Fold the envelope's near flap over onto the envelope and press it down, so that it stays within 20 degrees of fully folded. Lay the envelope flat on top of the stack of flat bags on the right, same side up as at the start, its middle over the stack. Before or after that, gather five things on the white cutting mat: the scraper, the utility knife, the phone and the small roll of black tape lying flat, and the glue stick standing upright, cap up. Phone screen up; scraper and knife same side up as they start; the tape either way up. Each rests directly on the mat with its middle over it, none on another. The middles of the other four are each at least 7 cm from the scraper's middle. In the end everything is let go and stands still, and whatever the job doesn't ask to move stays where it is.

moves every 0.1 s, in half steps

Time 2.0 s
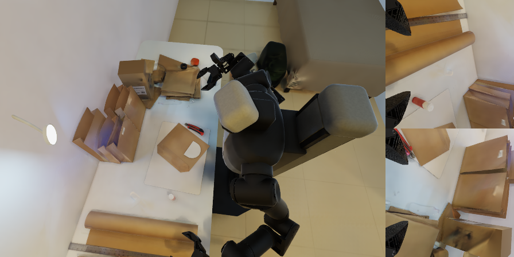C564 R510738447422559479473499596093e614717398 L483738227429559539548499588092e595719248

R501514475501510496500
R503528451501520494500
R505548407498532490493
R505562387499540486493e614396448
R519582362496542480490e612382467
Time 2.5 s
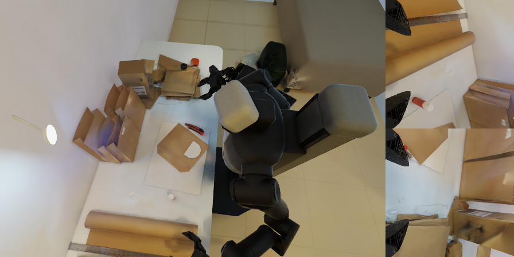C564 R509745437422563498495497600089e624710388 L483738227429559539548499588092e595719248

R520592350494546479493e581400475
R523602341492550477492e548434473
R523606331490550478494e520468468
R521608329486550480493e500498465
R519606332485550483495e484520468
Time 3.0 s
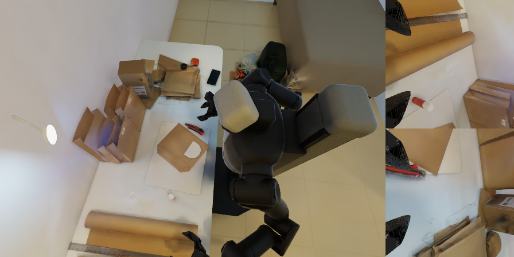C564 R512767408438574527537497593076e633700381 L483738227429559539548499588092e595719248

R514588359487538486494
R505568387488524490500
R499532441493510495500e484520499
R496508480e494510509
R496498499
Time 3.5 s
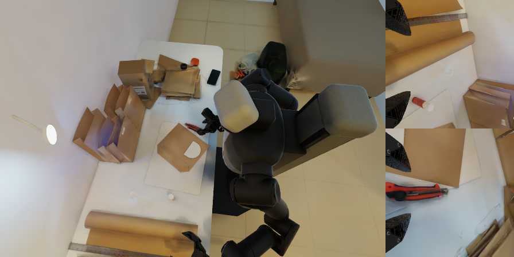C564 R514778391447579532551499586072e629705378 L483738227429559539548499588092e595719248

hold
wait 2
R492526501
R485552505
R481564510500498500500e475530539
R478564514e473532552
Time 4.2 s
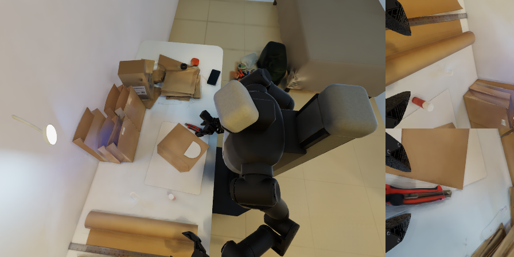C564 R511787391447579531550500586072e625709382 L483738227429559539548499588092e595719248

R477552517502496500486
R476540515500498500486
R484518511500500502471
R495506505500500500478e490506545
R498500502500500500467e492504556
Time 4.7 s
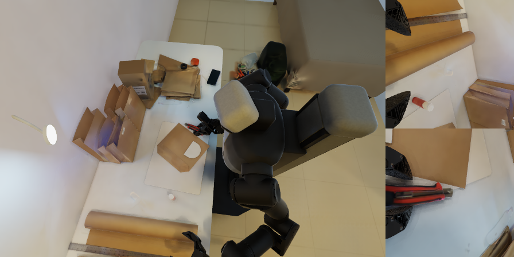C564 R507794394447579531550500587044e621713389 L483738227429559539548499588092e595719248

R498500500502498500476
R499470496500500500480
R500440498500500500480e505490536
R497452505500500502480e500492541
R496484501
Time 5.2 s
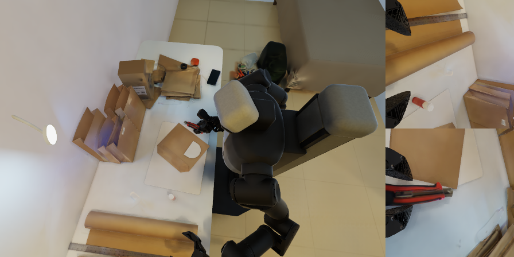C564 R507786394446578531549500587043e621712396 L483738227429559539548499588092e595719248

hold
hold
hold
R478498500500484500490 L505506526497510496500
R454494505500466500490 L510512551495518493500
R422488519502450502490 L516520595490534490500
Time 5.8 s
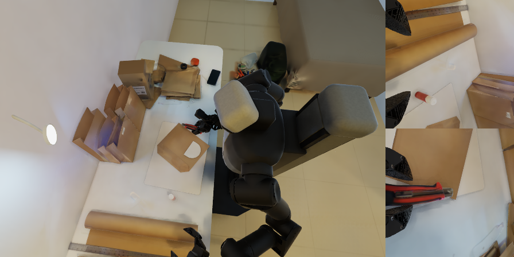C564 R502787392443580519533501594043e615713406 L484739233435562543555500583092e596717246

R406484522503440504490 L521526622487546486500e526454446
R395484528503438504490 L524532638485552485500e515450426
R395488528503438504490 L528538637485552483500
R393488528505438503490 L528540639483550485500
R399494523505436503490 L526540638482550489500
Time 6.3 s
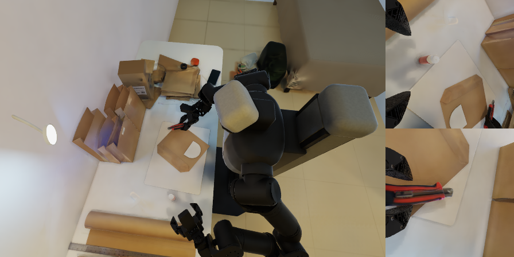C564 R478785395441579483475502597043e590711434 L490748265464576554584501554092e594708230

R400498521505436503490 L528540639482550493500
R402502522504438501490 L528542637480550494500
R402508521502438502490 L530544639480552494500
R398510521503436504490 L532544636480552494500
R428526520504458501490 L531548633480552494500
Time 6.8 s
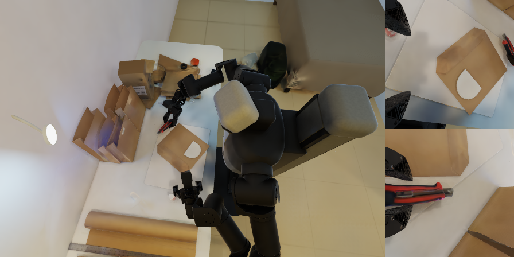C564 R456788398458578454427501568043e561704444 L495758298490586550599502517092e563707216

R452536517504480501490 L529550631479552496500
R484536503500492500490 L528558635475554499500e301534578
R494526503e493516483 L531564643473558499500e306534614
R498512502500500500516 L534570656472562503500e318532644
R496502503500500500516 L532574659471564508500e340524665
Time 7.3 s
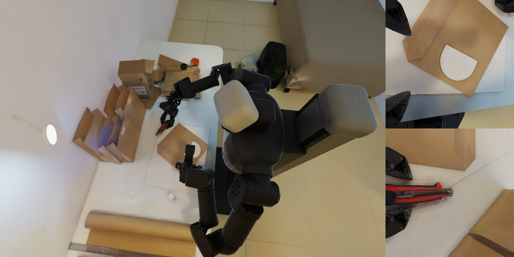C564 R452794398461579452423500563048e555707440 L500771327507593536598500479092e527714233

R499500504500500500513 L531574653474562511500e374514672
R497498505500502502506 L530566635478554510500
R498498502 L518548594483536505500
L511534571489526504500
R499498504 L505518536494514503500
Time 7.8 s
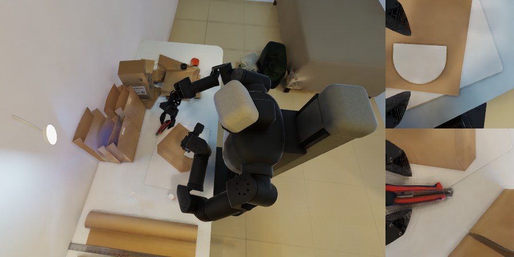C564 R452794399461579452423500564057e555707440 L505784353511598518585500447092e509716264

R499498504 L505506513
hold
Le506506501
Le508506500
L505500503
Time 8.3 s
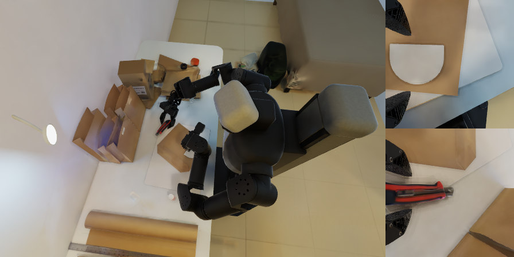C564 R452794399460579453423500564057e555707440 L505784353511598517584500445092e509716266

hold
hold
hold
hold
hold
hold
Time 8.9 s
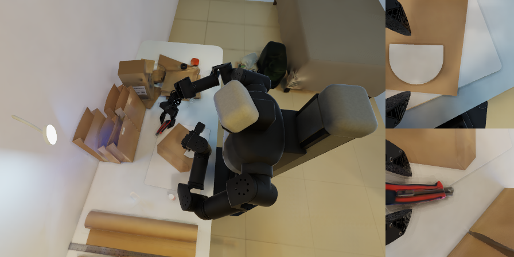C564 R452794399460579453423500564057e556706441 L506784353511598517584500445092e510717266

R503472506 L502528500
R508444511 L506556499
R533422524498508502505 L511564496
R560418529495518505505 L509556496
R595426539495526507512 L504534499
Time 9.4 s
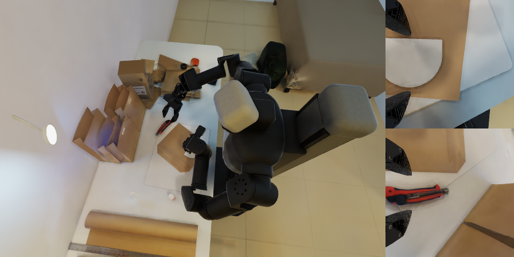C564 R460777404453576455430499572062e567697449 L507796353511598517584500445092e514720266

R607434539493528507509 L502518498
R580466524496516501507e582438523 L498506500
R571480521498514500511e578464502 L500506500
R556472518497516505509 L500504500
R586460533495526505507 L500508500
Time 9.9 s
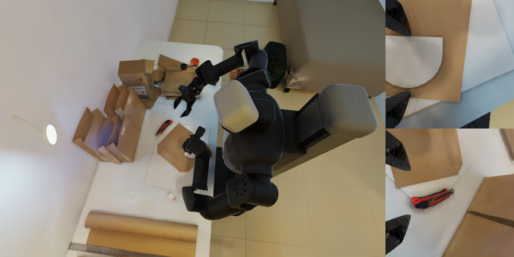C564 R476767410443572460442499582076e587682454 L507798353511598517584500445092e515720266

R610446542494536509512 L500504500500500500486
R632446554494540509510 L500500500500500500486
R611458548495532507512 L500496500500500500488
R584470537497526507508 L500498498500500500491
R544484518499514504500e555488445 L500474498500500500491
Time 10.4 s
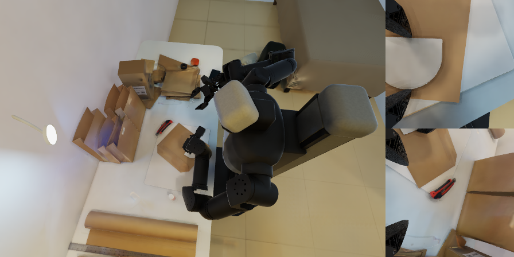C564 R501755420427564476468500595091e626677432 L507797354512598517584500445087e515720266

R517498505 L499450496500500500491
L495464497
L495492493
L498504490
L498504490
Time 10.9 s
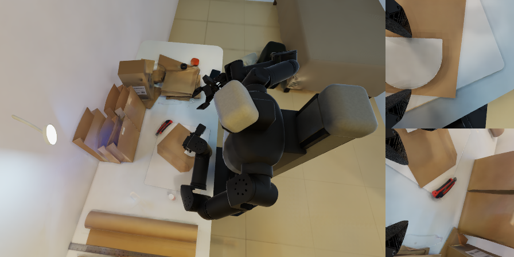C564 R502754421427564476469500595092e628677430 L507791355512598518583500445087e513719266

L498504490
L497504493
L497502494
L499502496
L499502496
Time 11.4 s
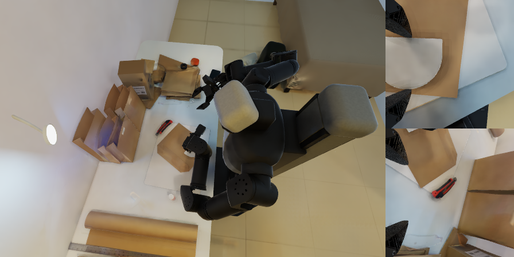C564 R502754421427564476469500595092e628677430 L507791354512598518584500445087e513719265

hold
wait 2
L477496486500486500490
L454494470500474500490
L419490450500456500490
L399488438500444500490
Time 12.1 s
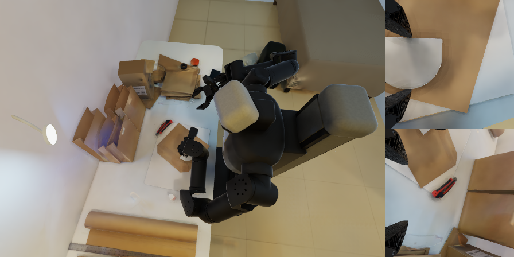C564 R502754421427564476469500595092e628677430 L496790346508598519594499465087e514719262

L383490430500438502490
L380494427500438500490
L385500428502438500490e522514498
L387502432502438502490e523516512
L396512434502438498490
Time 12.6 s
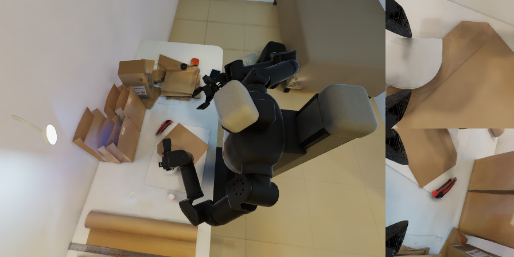C564 R502754421427564476469500595092e628677430 L470790329497598520599501514087e517721258

L388512438502440500490
L416524455502456500490
L450538475502472498490
L485538497504488497490
L497528505e519514523
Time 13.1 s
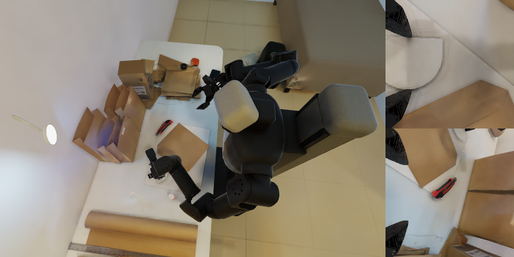C564 R502754421427564476469500595092e628677430 L451797317490598518589501545087e519722265

L504514509502500500514e514510518
L506506511502500498506
L502500510
L500498508
L500496510
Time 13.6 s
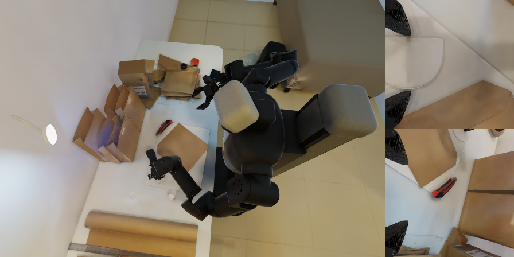C564 R502754421427564476469500595092e628677430 L452799317491598518589500545092e520723266

L502498510
L501498506
hold
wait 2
L502472500
L502444500
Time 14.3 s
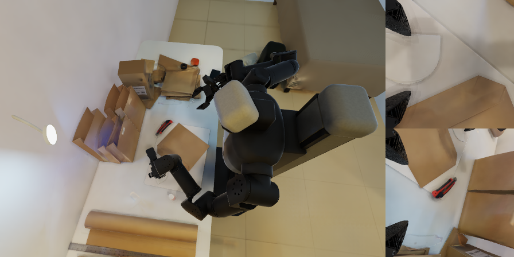C564 R502754421427564476469500595092e628677430 L453795319492598519589498545092e521724265

L519438503507508507500
L545446510516518511500
L592472525529530511500
L613486536537538513500e644540432
L631502538541540511495e665530434
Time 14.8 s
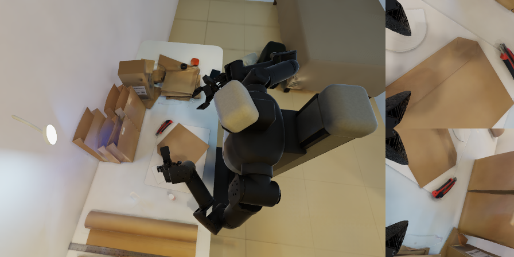C564 R502754421427564476469500595092e628677430 L470784329490589545598501521091e537727252

L631506536544540508495
L630512532543540504493
L626518529543538502495
L602522522533532500500
L579526508522524498500
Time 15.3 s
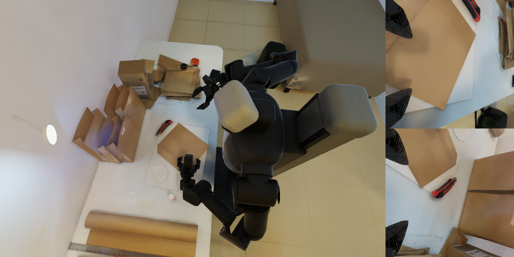C564 R502754421427564476469500595092e628677430 L499785340506566574599503489085e562726240

L539516501510512498500
L513514492
L499506494
L499504494
L501504494
L501504496
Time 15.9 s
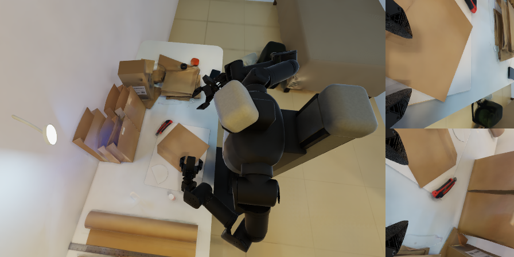C564 R502754421427564476469500595092e629676430 L503787340511563577599503484085e563725239

hold
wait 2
R517506481513490506500 L504520497
R533512461527480511500 L505540495
R558524432537472513493 L507544495
R569530422546468516493 L506538499
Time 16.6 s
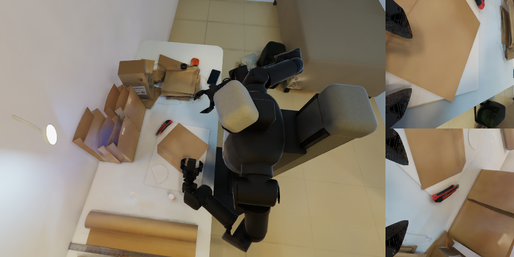C564 R507755415424562479458478588091e632672427 L504793339511564576599503484085e563725239

R577536412544466520490 L503524504
R579536412541466523493 L501516506
R583544413538466527492 L495504505502500500488
R579542412537464532495e513514473 L490500500502500500488
R578546416537466532493e512530467 L487498496500500500479
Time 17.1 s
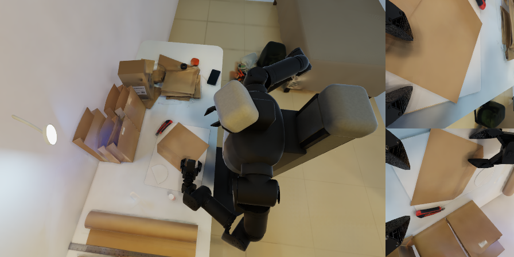C564 R526764392415547476448430549078e636668421 L503795339510563577599504483075e561726239

R569542422535468536495 L489498494500500498484
R567542422533466536492 L493498495492498491488
R565542425533466536494 L495500497485498485494
R568546418526466542492 L496500499482498481495
R571552413521466547494 L496498501484498481500
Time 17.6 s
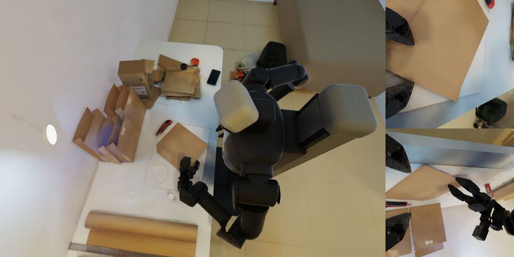C564 R541772374411526461467406513069e636679415 L502794338517567572598493483063e557727241

R562556419521466545493 L507504503492500491514
R549556426518466543495 L515510505498500500515
R516554444511480524500 L515514505511500514512
R490554459503496506500 L509516502521500525505
R477544466 L500512490513498514487
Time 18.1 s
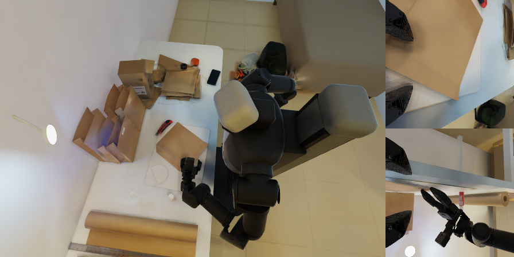C564 R550785359417508445494400496062e630698407 L503795340513564576599501483076e560726240

R474542470 L489504486500498502486
R481524483 L482500489498498498475
R495508493 L480500490498500498481
R504502497 L482502489492518501481
R504500497 L486504488487536505489
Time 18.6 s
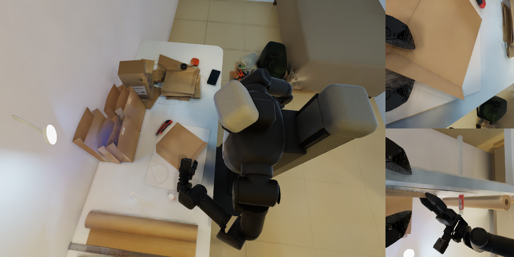C564 R546790355416507446494400496062e627704403 L500794338518565574597502475047e554726241

R504500497 L484504489481548508485
R504500497 L484504491479552508489
L482504491481550508486
L482502493483546505490
L491500498491524504486e460498528
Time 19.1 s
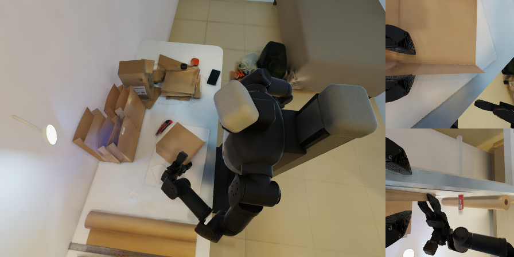C564 R546790355416507446494400496062e627704403 L497794336540576552579500439031e534725246

L498496500496506503490e494502509
L510496498500500498483
Re496502509 L511496496500502498487
Re496502511 L511496492500500500481
L509496492500500500486
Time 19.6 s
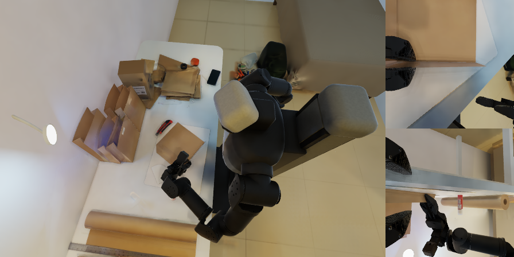C564 R547790355417507445494400496062e627704405 L498793335541577549577500437004e534725246

L505498495500500500493
hold
hold
hold
hold
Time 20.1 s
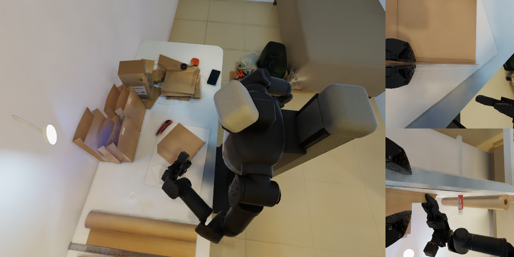C564 R547790355416507445494400496062e626704405 L499793335541577549577500437002e535725245

hold
hold
L524500499496494491499
L549500501492488481499
L570498503491484475499
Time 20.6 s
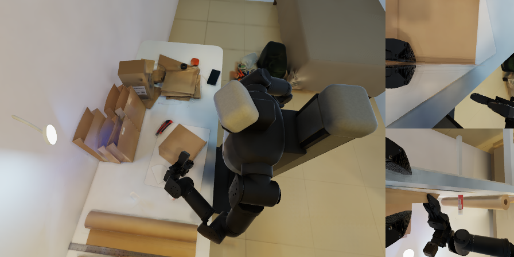C564 R547790355417507445494400496062e626704405 L504793334544575549581491442002e538726245

L578498506489480472499
L583496507489480472499
L585496510489482472499
L585496510489482472499
L583494511491482471499e534504498
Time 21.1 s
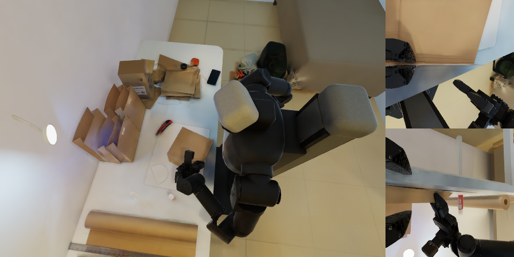C564 R547790355417507445494400496062e626704405 L524792334553569549584463460002e549728244

L584494513491480471499e532502496
L583496507489482472499
L584496502489482472499
L585496506488482470499
L579498508489482472499
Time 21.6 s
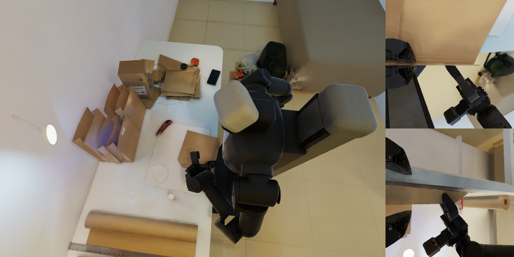C564 R547790355417507445494400496062e626704405 L541791334560561552579442478002e557728244

L571498507489484476499
L543500504495490485499
L515502505
L501502504e495500497
L501502504e493500497
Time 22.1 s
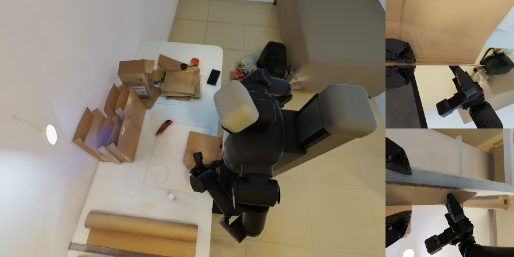C564 R547790355417507445494400496062e626704405 L550791335563556554573433486002e562728245

hold
L502504500
hold
L504500499498500500514
L508496499498500500508
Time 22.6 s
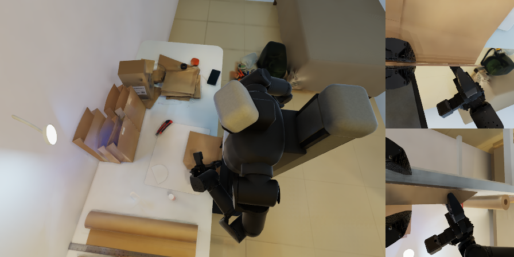C564 R547790355417507445494400496062e626704405 L550791335562557553573433487006e561728244

L489480484500500500506
R500500502 L468464471
R505502503500500500477 L447454457
R509504506500500500477 L440448452
R507508505498500500469 L441446438502488524510e510458425
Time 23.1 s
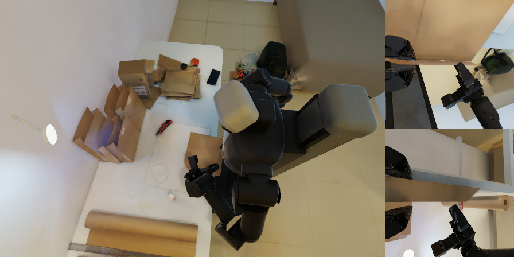C564 R548791355417507445494400496042e626704405 L541782326560558555575435488010e561724237

R503510504500500500480 L448446428504476544510e572436405
R500512500500500500475 L463444413506470552519
R502514500500500500481 L469444412506468556515
R502514500500498500469 L472446406504466556522
R502514500500498500470 L474448403504464554516
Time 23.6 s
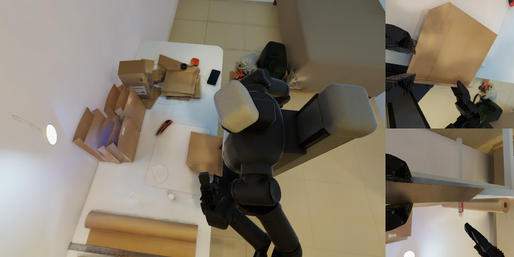C564 R548794356417508445494400496030e625706404 L529769306509573568598479508035e592701221

R502508500498500502471 L478456415505468546517
L484466424503472536511
R501498496500500500474 L492484457499484518507
R501498496500500500490 L501498482498492502500
L496494501
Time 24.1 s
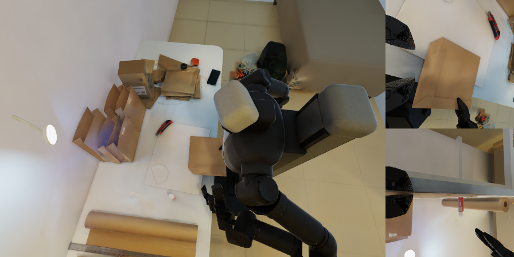C564 R548795356416506445495400497003e624707404 L527764294485571568598500522049e613682227

L494494503
L494494503
L496494503
L496496501
hold
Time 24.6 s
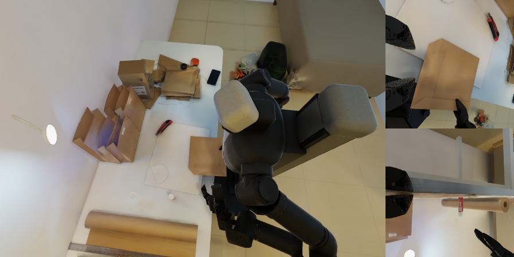C564 R548795356416506445495400497003e624707404 L527764294484571568597500523049e613682228

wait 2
R498476502 L482498491500492502500
R499450504 L466498480502486502500
R491428526500508500498 L437502457502472500508
R483418542498518502498 L411506439502462500508
R471410575498534502498 L396510432503454504512
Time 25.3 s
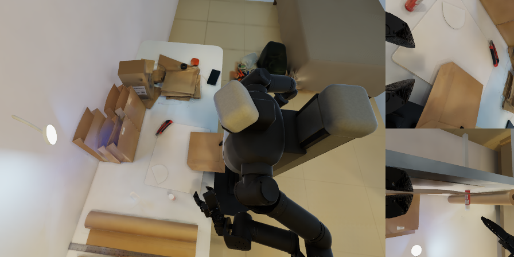C564 R546782362412508453493400497003e631696406 L512764285469569565590499544056e613689233

R460408601498544500498 L391512429503450504508
R449420616500548502498 L393518429502450502511
R443432619500548502498 L389520431503452504508
R435450618498552502498 L413520447503462504509e463550509
R432462617501554504498 L434516462503472504505e469532496
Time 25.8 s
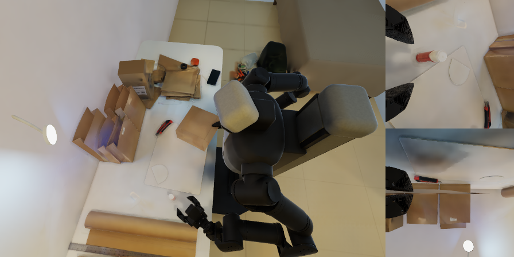C564 R533767391401509495491400500003e639686400 L487768269443567548565500576069e608704240

R427470618501554504498e496522470 L470512481500488500500
R419474623499554504498e486538482 L491504498
R414478614499550506498
R413480612499552506498 Le496490478
R410482619499552506498 Le495488474
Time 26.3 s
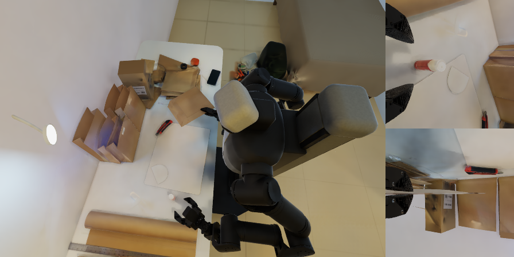C564 R514765422410510542491400503003e633698390 L485769267441567546562500579071e606705238

R407484619499550506498e427598491 L504504501
R402492618501548508498e403608512
R391498602501542508498
R402508594499540506498
R411510588499540506498
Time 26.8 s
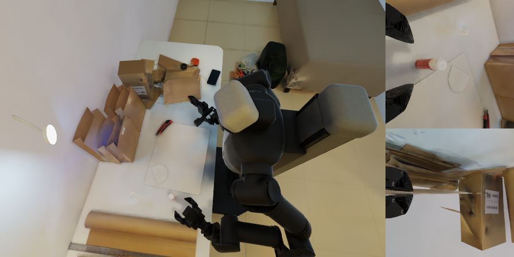C564 R493768450434508575493400505003e609722387 L485769268442567546562500578071e605704237

R440518560501526504498e396552522 Le497490482
R461522530501510506498e438524540 Le497490482
R481534508
R490542500
R494526501500500500514
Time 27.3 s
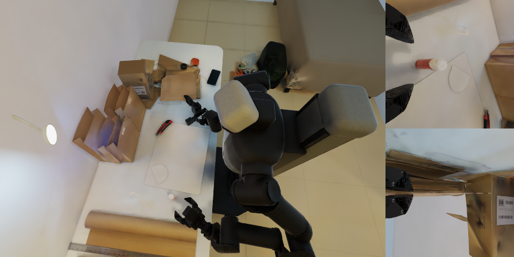C564 R487777456440507580495400505003e594728390 L485769268442567546562500578071e605703235

R497506505500500500514e491500536
R497494505500500502527e494498546
R488490500501498504521
R489494498499498504530
R494496501500500502521
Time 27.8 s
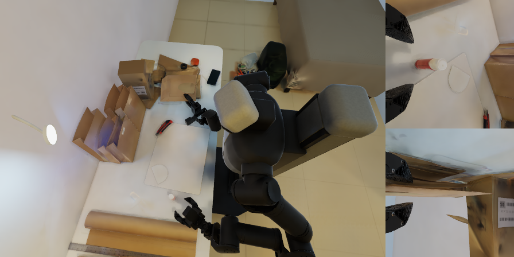C564 R487777457440507580495400506038e593728396 L485769268442567546562500578071e605703235

R496496501500500502513e494498522
R496494501500500502505e496498521 Le498496490
R491490498 Le498496490
R495494497
hold
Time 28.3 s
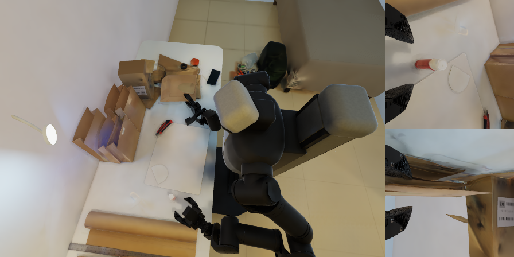C564 R486777457440507580496400506047e593728398 L485769268442567546562500578071e605702234

hold
hold
hold
hold
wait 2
R503498475 L481522516
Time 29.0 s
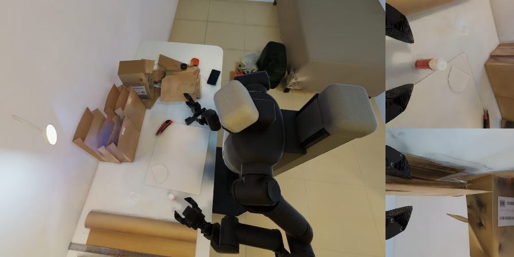C564 R486777457440507580496400505047e593728398 L484770268442567546562500578071e603703234

R506498448 L462544534
R511492427 L448560550
R514484424e508498488 L443566554
R514448444e517492515 L454554545502502500479
R509414462 L466538535500502500479
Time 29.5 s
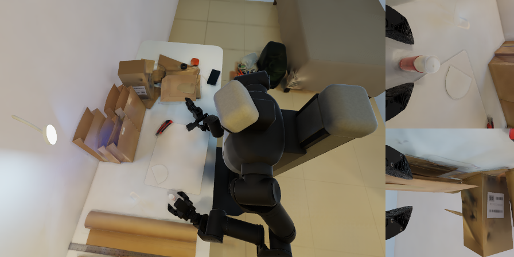C564 R490769443441507580495400505047e594728395 L473784277442567546562500578062e592714235

R503428518479514508500 L481518518500502500465
R499466561458532514500 L493504507500502500476
R496476607452542517505 L500500500500500500467
R493484623450544518505 L500500502500500500477
R494488629451544523507 L500470502500500500484
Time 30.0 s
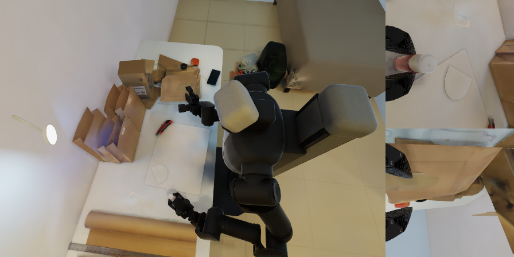C564 R490763462464535586512410541051e586730398 L472785279442567546563500578028e589715235

R489488624455544529500 L500440502500500500486
R496496621457546532505 L496448501500500502486
R496498617458546536500 L496480499500500502486
R498506618458546538505
R497506625459546540500
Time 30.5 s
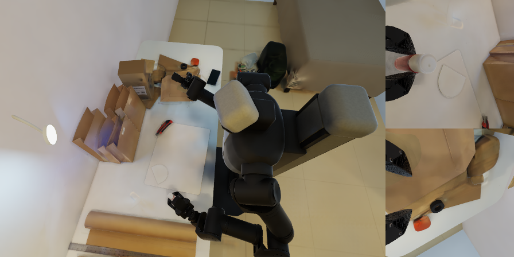C564 R488765491481560578555441559058e562730400 L472778279442567546563500578028e590715234

R497512627458548538505
R495514627456548539500
R493514623464544545505
R494516621471546550500
R498528610471546550505
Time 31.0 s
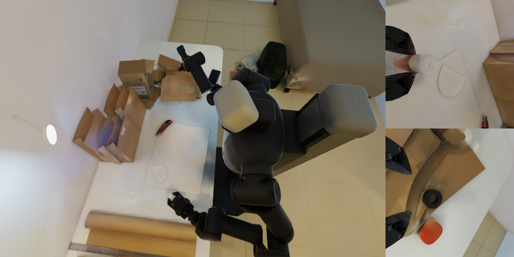C564 R486768519483575564587482545064e537720411 L472778279442567547563500578028e590715234

R494528611473546552500
R497524592478538543500
R494524566480530536500
R494516532490514520500
R499508506495504505500
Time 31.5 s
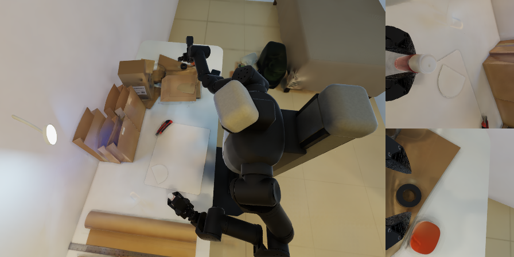C564 R485773540475578558597518518067e530704428 L472778279442567547563500578028e590715234

R497506496
hold
hold
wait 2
L503496526500506500490
L508494551500514500490
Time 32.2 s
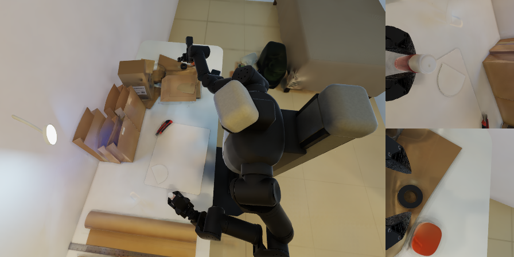C564 R485773539475578557597518518067e530704428 L472778282443567548564500577028e589715234

L512498585500522500490
L515504603500526500490
L513520579500520500490
L506536544500512500490
L504540511
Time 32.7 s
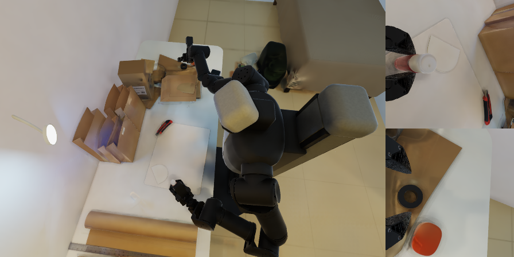C564 R485773539475578557597518518067e530704428 L475781298451567556575499566028e583717233

L503530504
L500514500498500500514
L500506500498500500508
L498500500498500502528
L498500500498500500523
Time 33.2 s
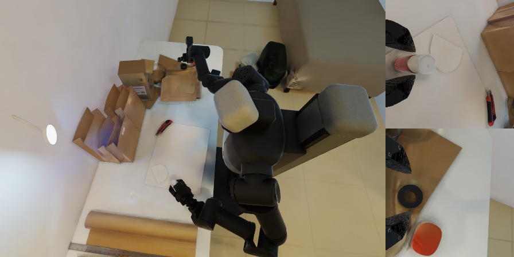C564 R485773539475578557597518518067e530704428 L475784298451567556575500566046e583718234

L500502502500500500517
L500500502500500500506
hold
hold
hold
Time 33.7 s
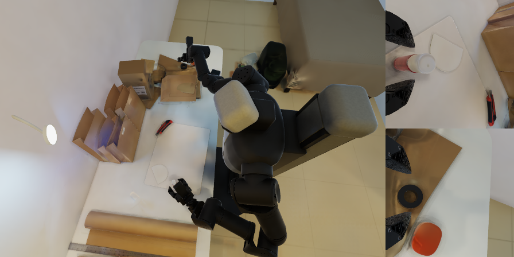C564 R485773539475578557597518518067e530704428 L475784298451567556575500566057e583718234

hold
R496522509502500502500 L517478483
R493544518 L532458463
R492566514 L530438443500498500506
R491570516500500500500 L522426435500496502506
R493556505 L490406425499490504523
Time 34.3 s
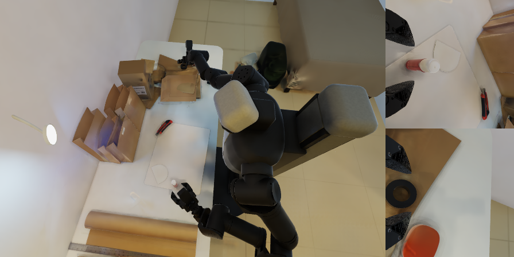C564 R483783545475576560597518518067e534700435 L480773290450566556574499567061e591710230

R494546489 L462396416501484504520
R496534491 L451404426501484506526
R500530490 L458424437501486506517
R500518490 L476458468501492504510
R499510492 L487482486
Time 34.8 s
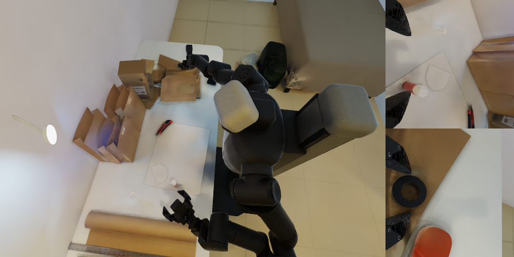C564 R483791543474576559597518518067e538694443 L473754275444565551567500574091e591710229

L498496498
hold
hold
R494500503505496503500
R493500503507490505500
R498504498504492501487
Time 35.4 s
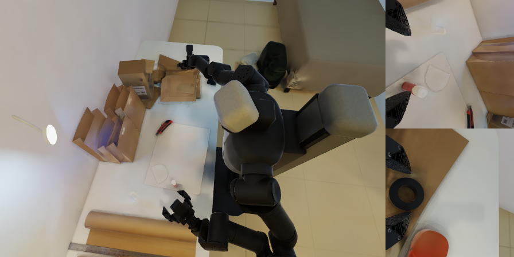C564 R482791544471574560595520522066e538696441 L473754275443565551567500574092e591710229

R504504497502498500487
R502500500500500500479
R502502500500500500485
R500484500500500500486
R498466500500500500486
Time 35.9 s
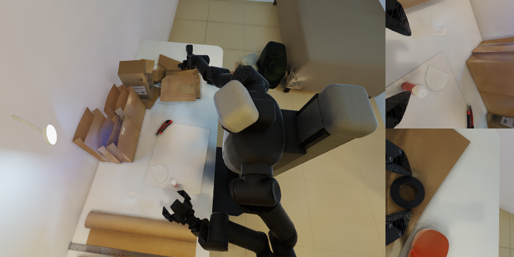C564 R482789543471575560595520523058e536700437 L473754275443565551567500575092e591710229

R501446504
R505438503
R505444495
R507448493
R505472495
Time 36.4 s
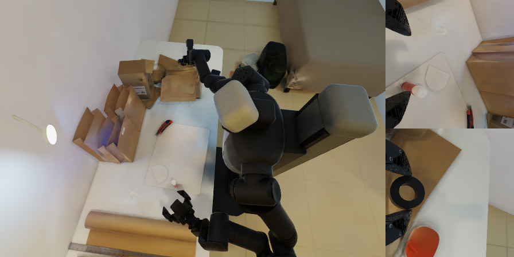C564 R483777542471574560595520522058e533706428 L473754275443565551567500575092e591710229

R502488502
hold
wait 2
R498484478500492500490
R496468458500486500490
R498446427502476500490
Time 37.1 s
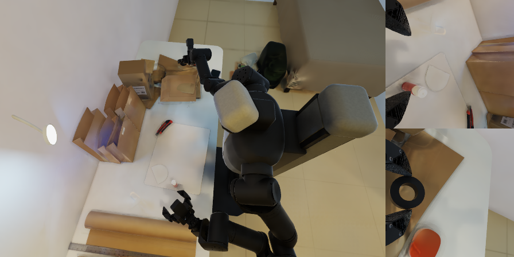C564 R483772535466575557593521529058e534711424 L473754275443565551567500575092e591710229

R499436398502468500490
R500446392504462497490
R500460394504458497490
R501478388504454497490
R500490382504450499490
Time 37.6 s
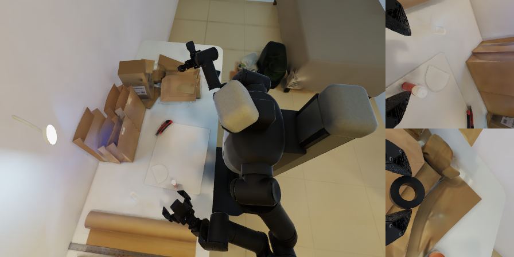C564 R481762509449574543579521558058e547722415 L473754275443565551567500574092e591710229

R502504371502450498490
R504510369501450496490
R501512365502450498490
R503514363502450498490
R502514361502448498490
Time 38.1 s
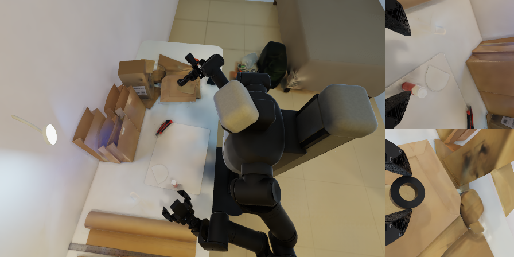C564 R480763475435574517546520587058e571728411 L473754275443565551567500574092e591710229

R500514362502448498490
R501514364502450498490
R500514360500450500490
R501514364500448500490
R503516365502448498490e546476528
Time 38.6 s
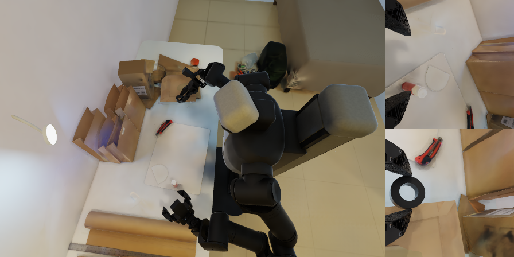C564 R479765440433574487503520598058e588725412 L473754275443565551567500574092e591710229

R501518378502448498490
R503522385500448498490
R504534389500458498490
R503542385500464498490
R502568384500466498490
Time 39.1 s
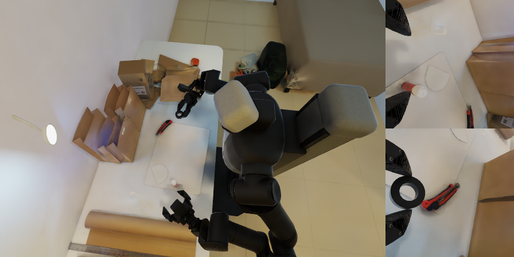C564 R478773408445574460461519590058e592721419 L473754275443565551567500574092e591710229

R500588390500466500490
R505594418500474498490
R504586448500482498490
R500560480502492498490
R501538494
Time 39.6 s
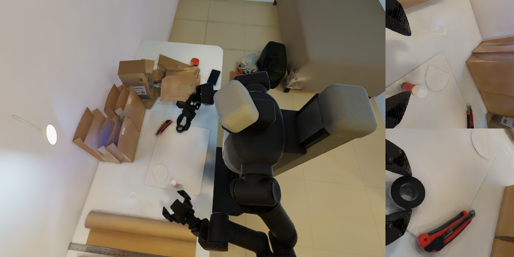C564 R479791393454574452446520582058e590722418 L473754275443565551567500574092e591710229

R496512501500500500516
R498504500500500500516
R498498500500500500514
R498498500500500500506
hold
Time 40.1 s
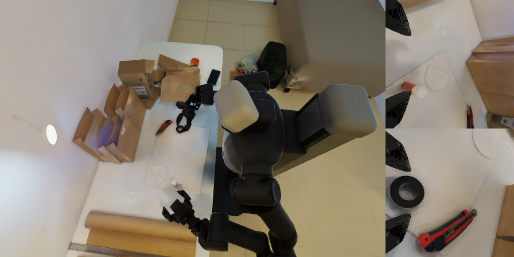C564 R479793393454574452446519582073e589722418 L473754275443565551567500574092e591710229

hold
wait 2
R505476505
R508450511
R524442538502516502500
R542446559502532502500
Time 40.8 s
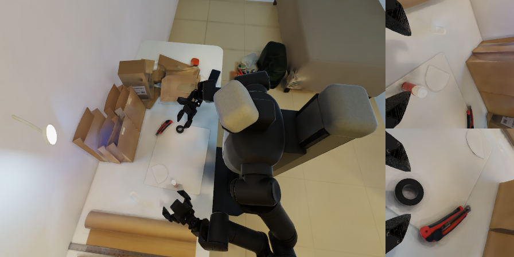C564 R480785396452575454449519584073e592721419 L473754275443565551567500574092e591710229

R570464580504552499500
R582474599506566499500
R592482611506570497505
R592482621506570499505
R583486617506568497506
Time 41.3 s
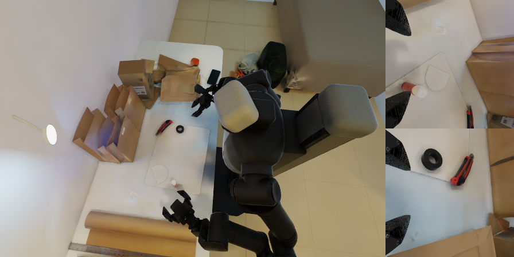C564 R502778423436577493506515599077e613719393 L473754275443565551567500574092e591710229

R575492606505566495500e528484444
R562490602503566495500e535474493
R574494610504568491500
R575496618504568491500
R571498619503568493500e510492508
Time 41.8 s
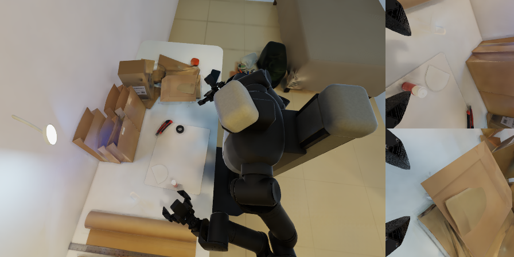C564 R518776449448579531562511577080e617716388 L473754275443565551567500574092e591710229

R568500624503570493506e494504511
R568502622503568493506
R559502619503568495506
R553502620501570496500e438540518
R549506619499568496500e427538536
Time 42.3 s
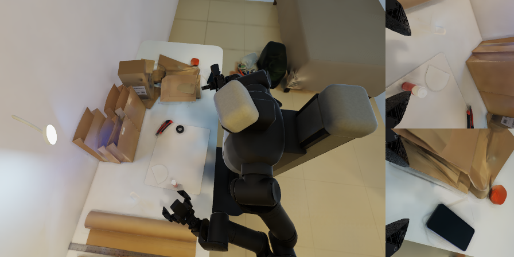C564 R535777479482581556596504526086e608722392 L473754275443565551567500574092e591710229

R545506622499568496500
R543510620497568496500
R537510621498568498500e406520575
R529508598498554498505e430504570
R519510570498538498505
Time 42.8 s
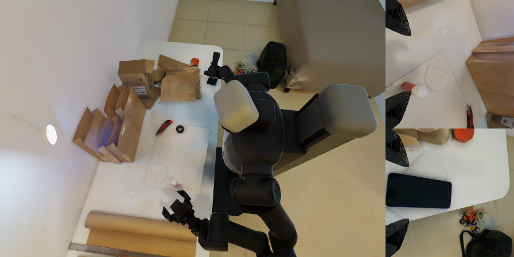C564 R545779507516582556596500472088e588728405 L473754275443565551567500574092e591710229

R508508533498520498505
R504502511500506500500
R504500501
R506500501
R504500501
R504500501
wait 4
R503526507
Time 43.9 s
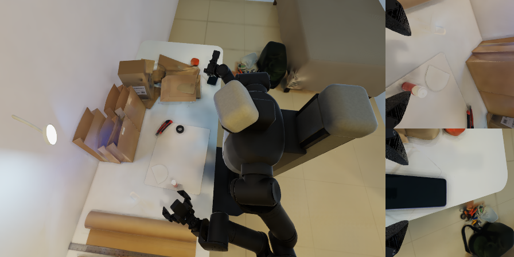C564 R546781511519582555594500467092e584728408 L473754275443565551567500574092e591710229

R505552515500502500500
R503568518
R500566520
R502552520
R504540520
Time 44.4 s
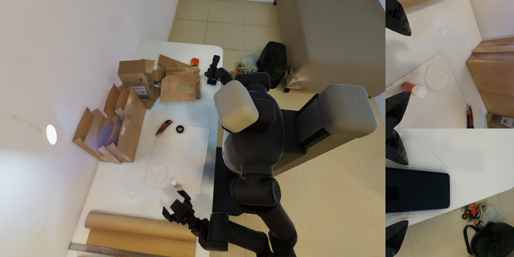C564 R548795516519582554594500466092e582727411 L473754275443565551567500574092e591710229

R498520513498500500485e504490522
R496506503498500500485e509492517
R496500501500498498472
R498502498500500498479
R498470498500500500487
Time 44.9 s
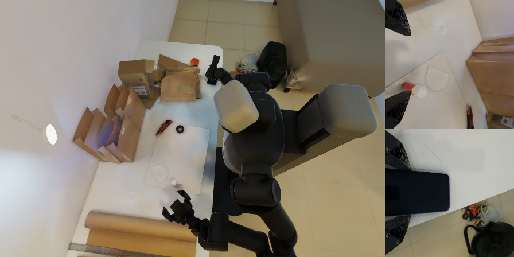C564 R548796516520582553594499466075e583726414 L473754275443565551567500574092e591710229

R498440498500500500487
R497450507502500502487
R498480509e512494508
Re509496506
hold
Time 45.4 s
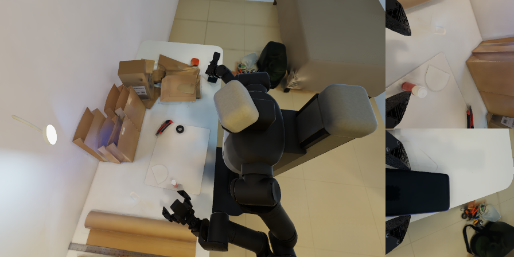C564 R548789517520582554594500466075e585725414 L473754275443565551567500574092e591710229

hold
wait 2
R496482478500494500490
R496466456500490500490
R493470428502472500490
R489478410502456500490
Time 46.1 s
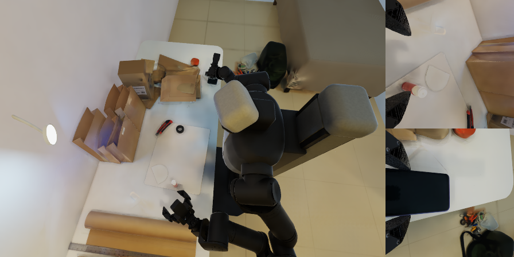C564 R546784509514582556597500475075e591726409 L473754275443565551567500574092e591710229

R490490392500442498490
R487492388500432498490e635436470
R487496376500430498490e639416480
R489502364501428496490
R485504354499428496490
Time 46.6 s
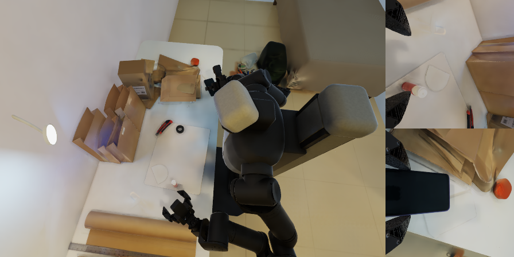C564 R539782476476581553592501540075e622709400 L473754275443565551567500574092e591710229

R486506350499428496490e588396504
R484504352500430498490e574390525
R486506348499428496490
R484506350497428496490
R480504353497428496490
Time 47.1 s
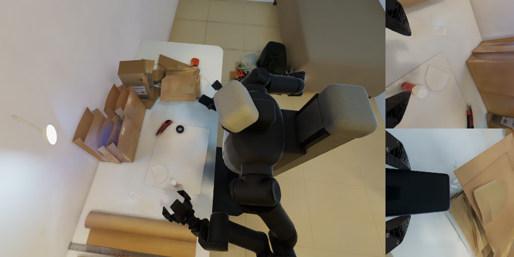C564 R532782440450581529549499587075e636687407 L473754275443565551567500574092e591710229

R476506362500428498490
R470506365498428498490
R463508367498432498490
R452508367498434500490
R436512366498432500490
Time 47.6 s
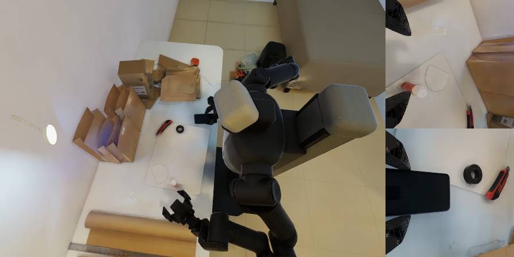C564 R524784410443582498495499600075e630682424 L473754275443565551567500574092e591710229

R422514368498432500490e397572578
R410514377498432502490e374582566
R404512382499434504490
R423524413501448504490
R441536436501464504490
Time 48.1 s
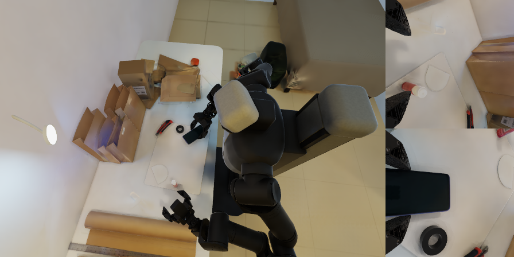C564 R504791379454582466440500580075e599700441 L473754275443565551567500574092e591710229

R474538468500482500490
R490528488
R497514496498500500518
R499504496498500500518
R499498496500500500515
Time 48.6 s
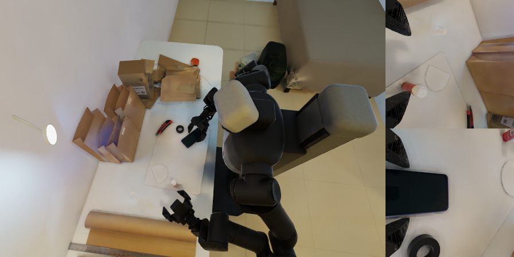C564 R502795376456582463436500577085e594703440 L473754275443565551567500574092e591710229

R502500498500500500507
hold
hold
hold
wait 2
R505476505
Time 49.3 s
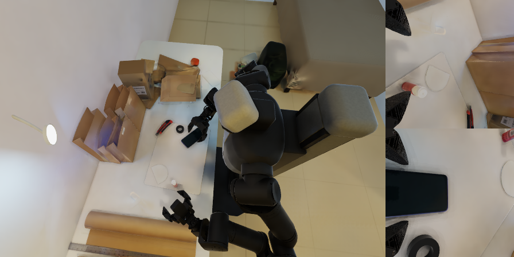C564 R502795376456582463436500577092e595702441 L473754275443565551567500574092e591710229

R508450509
R502426530499504504500
R501418549497510507500
R501418579496518511500
R500420596492522514500e592426489
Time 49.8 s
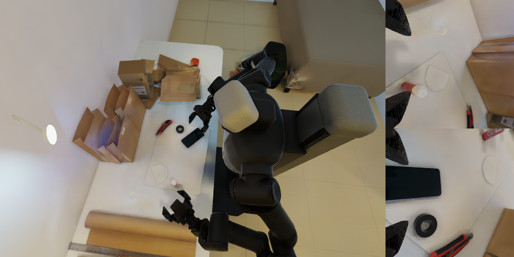C564 R503776387448577464442500582092e604690444 L473754275443565551567500574092e591710229

R505428611492526512500e605440462
R501428616492530514500
R500428616495530515500
R500430618495528517500
R498444596497522515500
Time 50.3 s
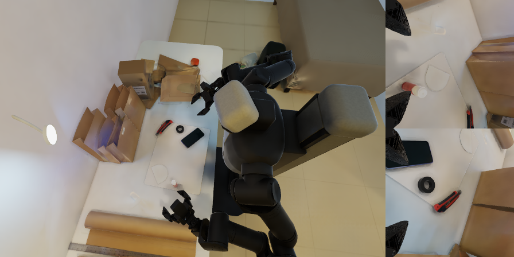C564 R503758413431567472463500593092e625680432 L473754275443565551567500574092e591710229

R500462577498518511500
R499478537499510504500e516506475
R499492516e506508487
R494492501
R496496501
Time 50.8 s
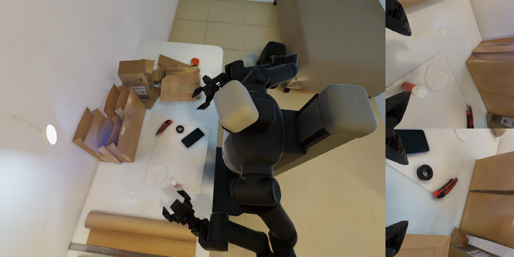C564 R503755421428565477469500595092e629680427 L473754275443565551567500574092e591710229

hold
hold
hold
hold
hold
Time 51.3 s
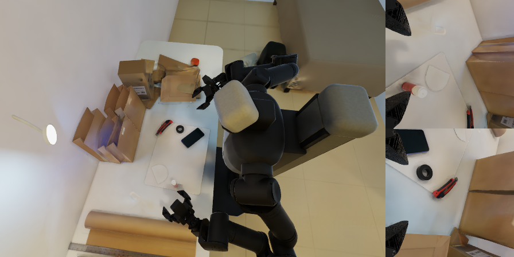C564 R503755421428565477469500595092e629680427 L473754275443565551567500574092e591710229

hold
hold
hold
hold
hold
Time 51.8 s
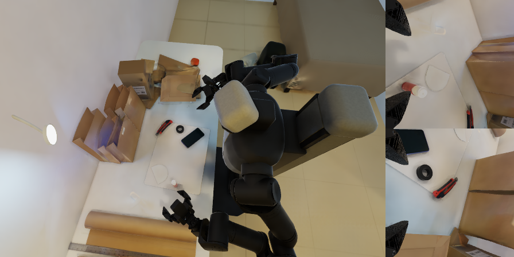C564 R503755421428565477469500595092e629680427 L473754275443565551567500574092e591710229

done
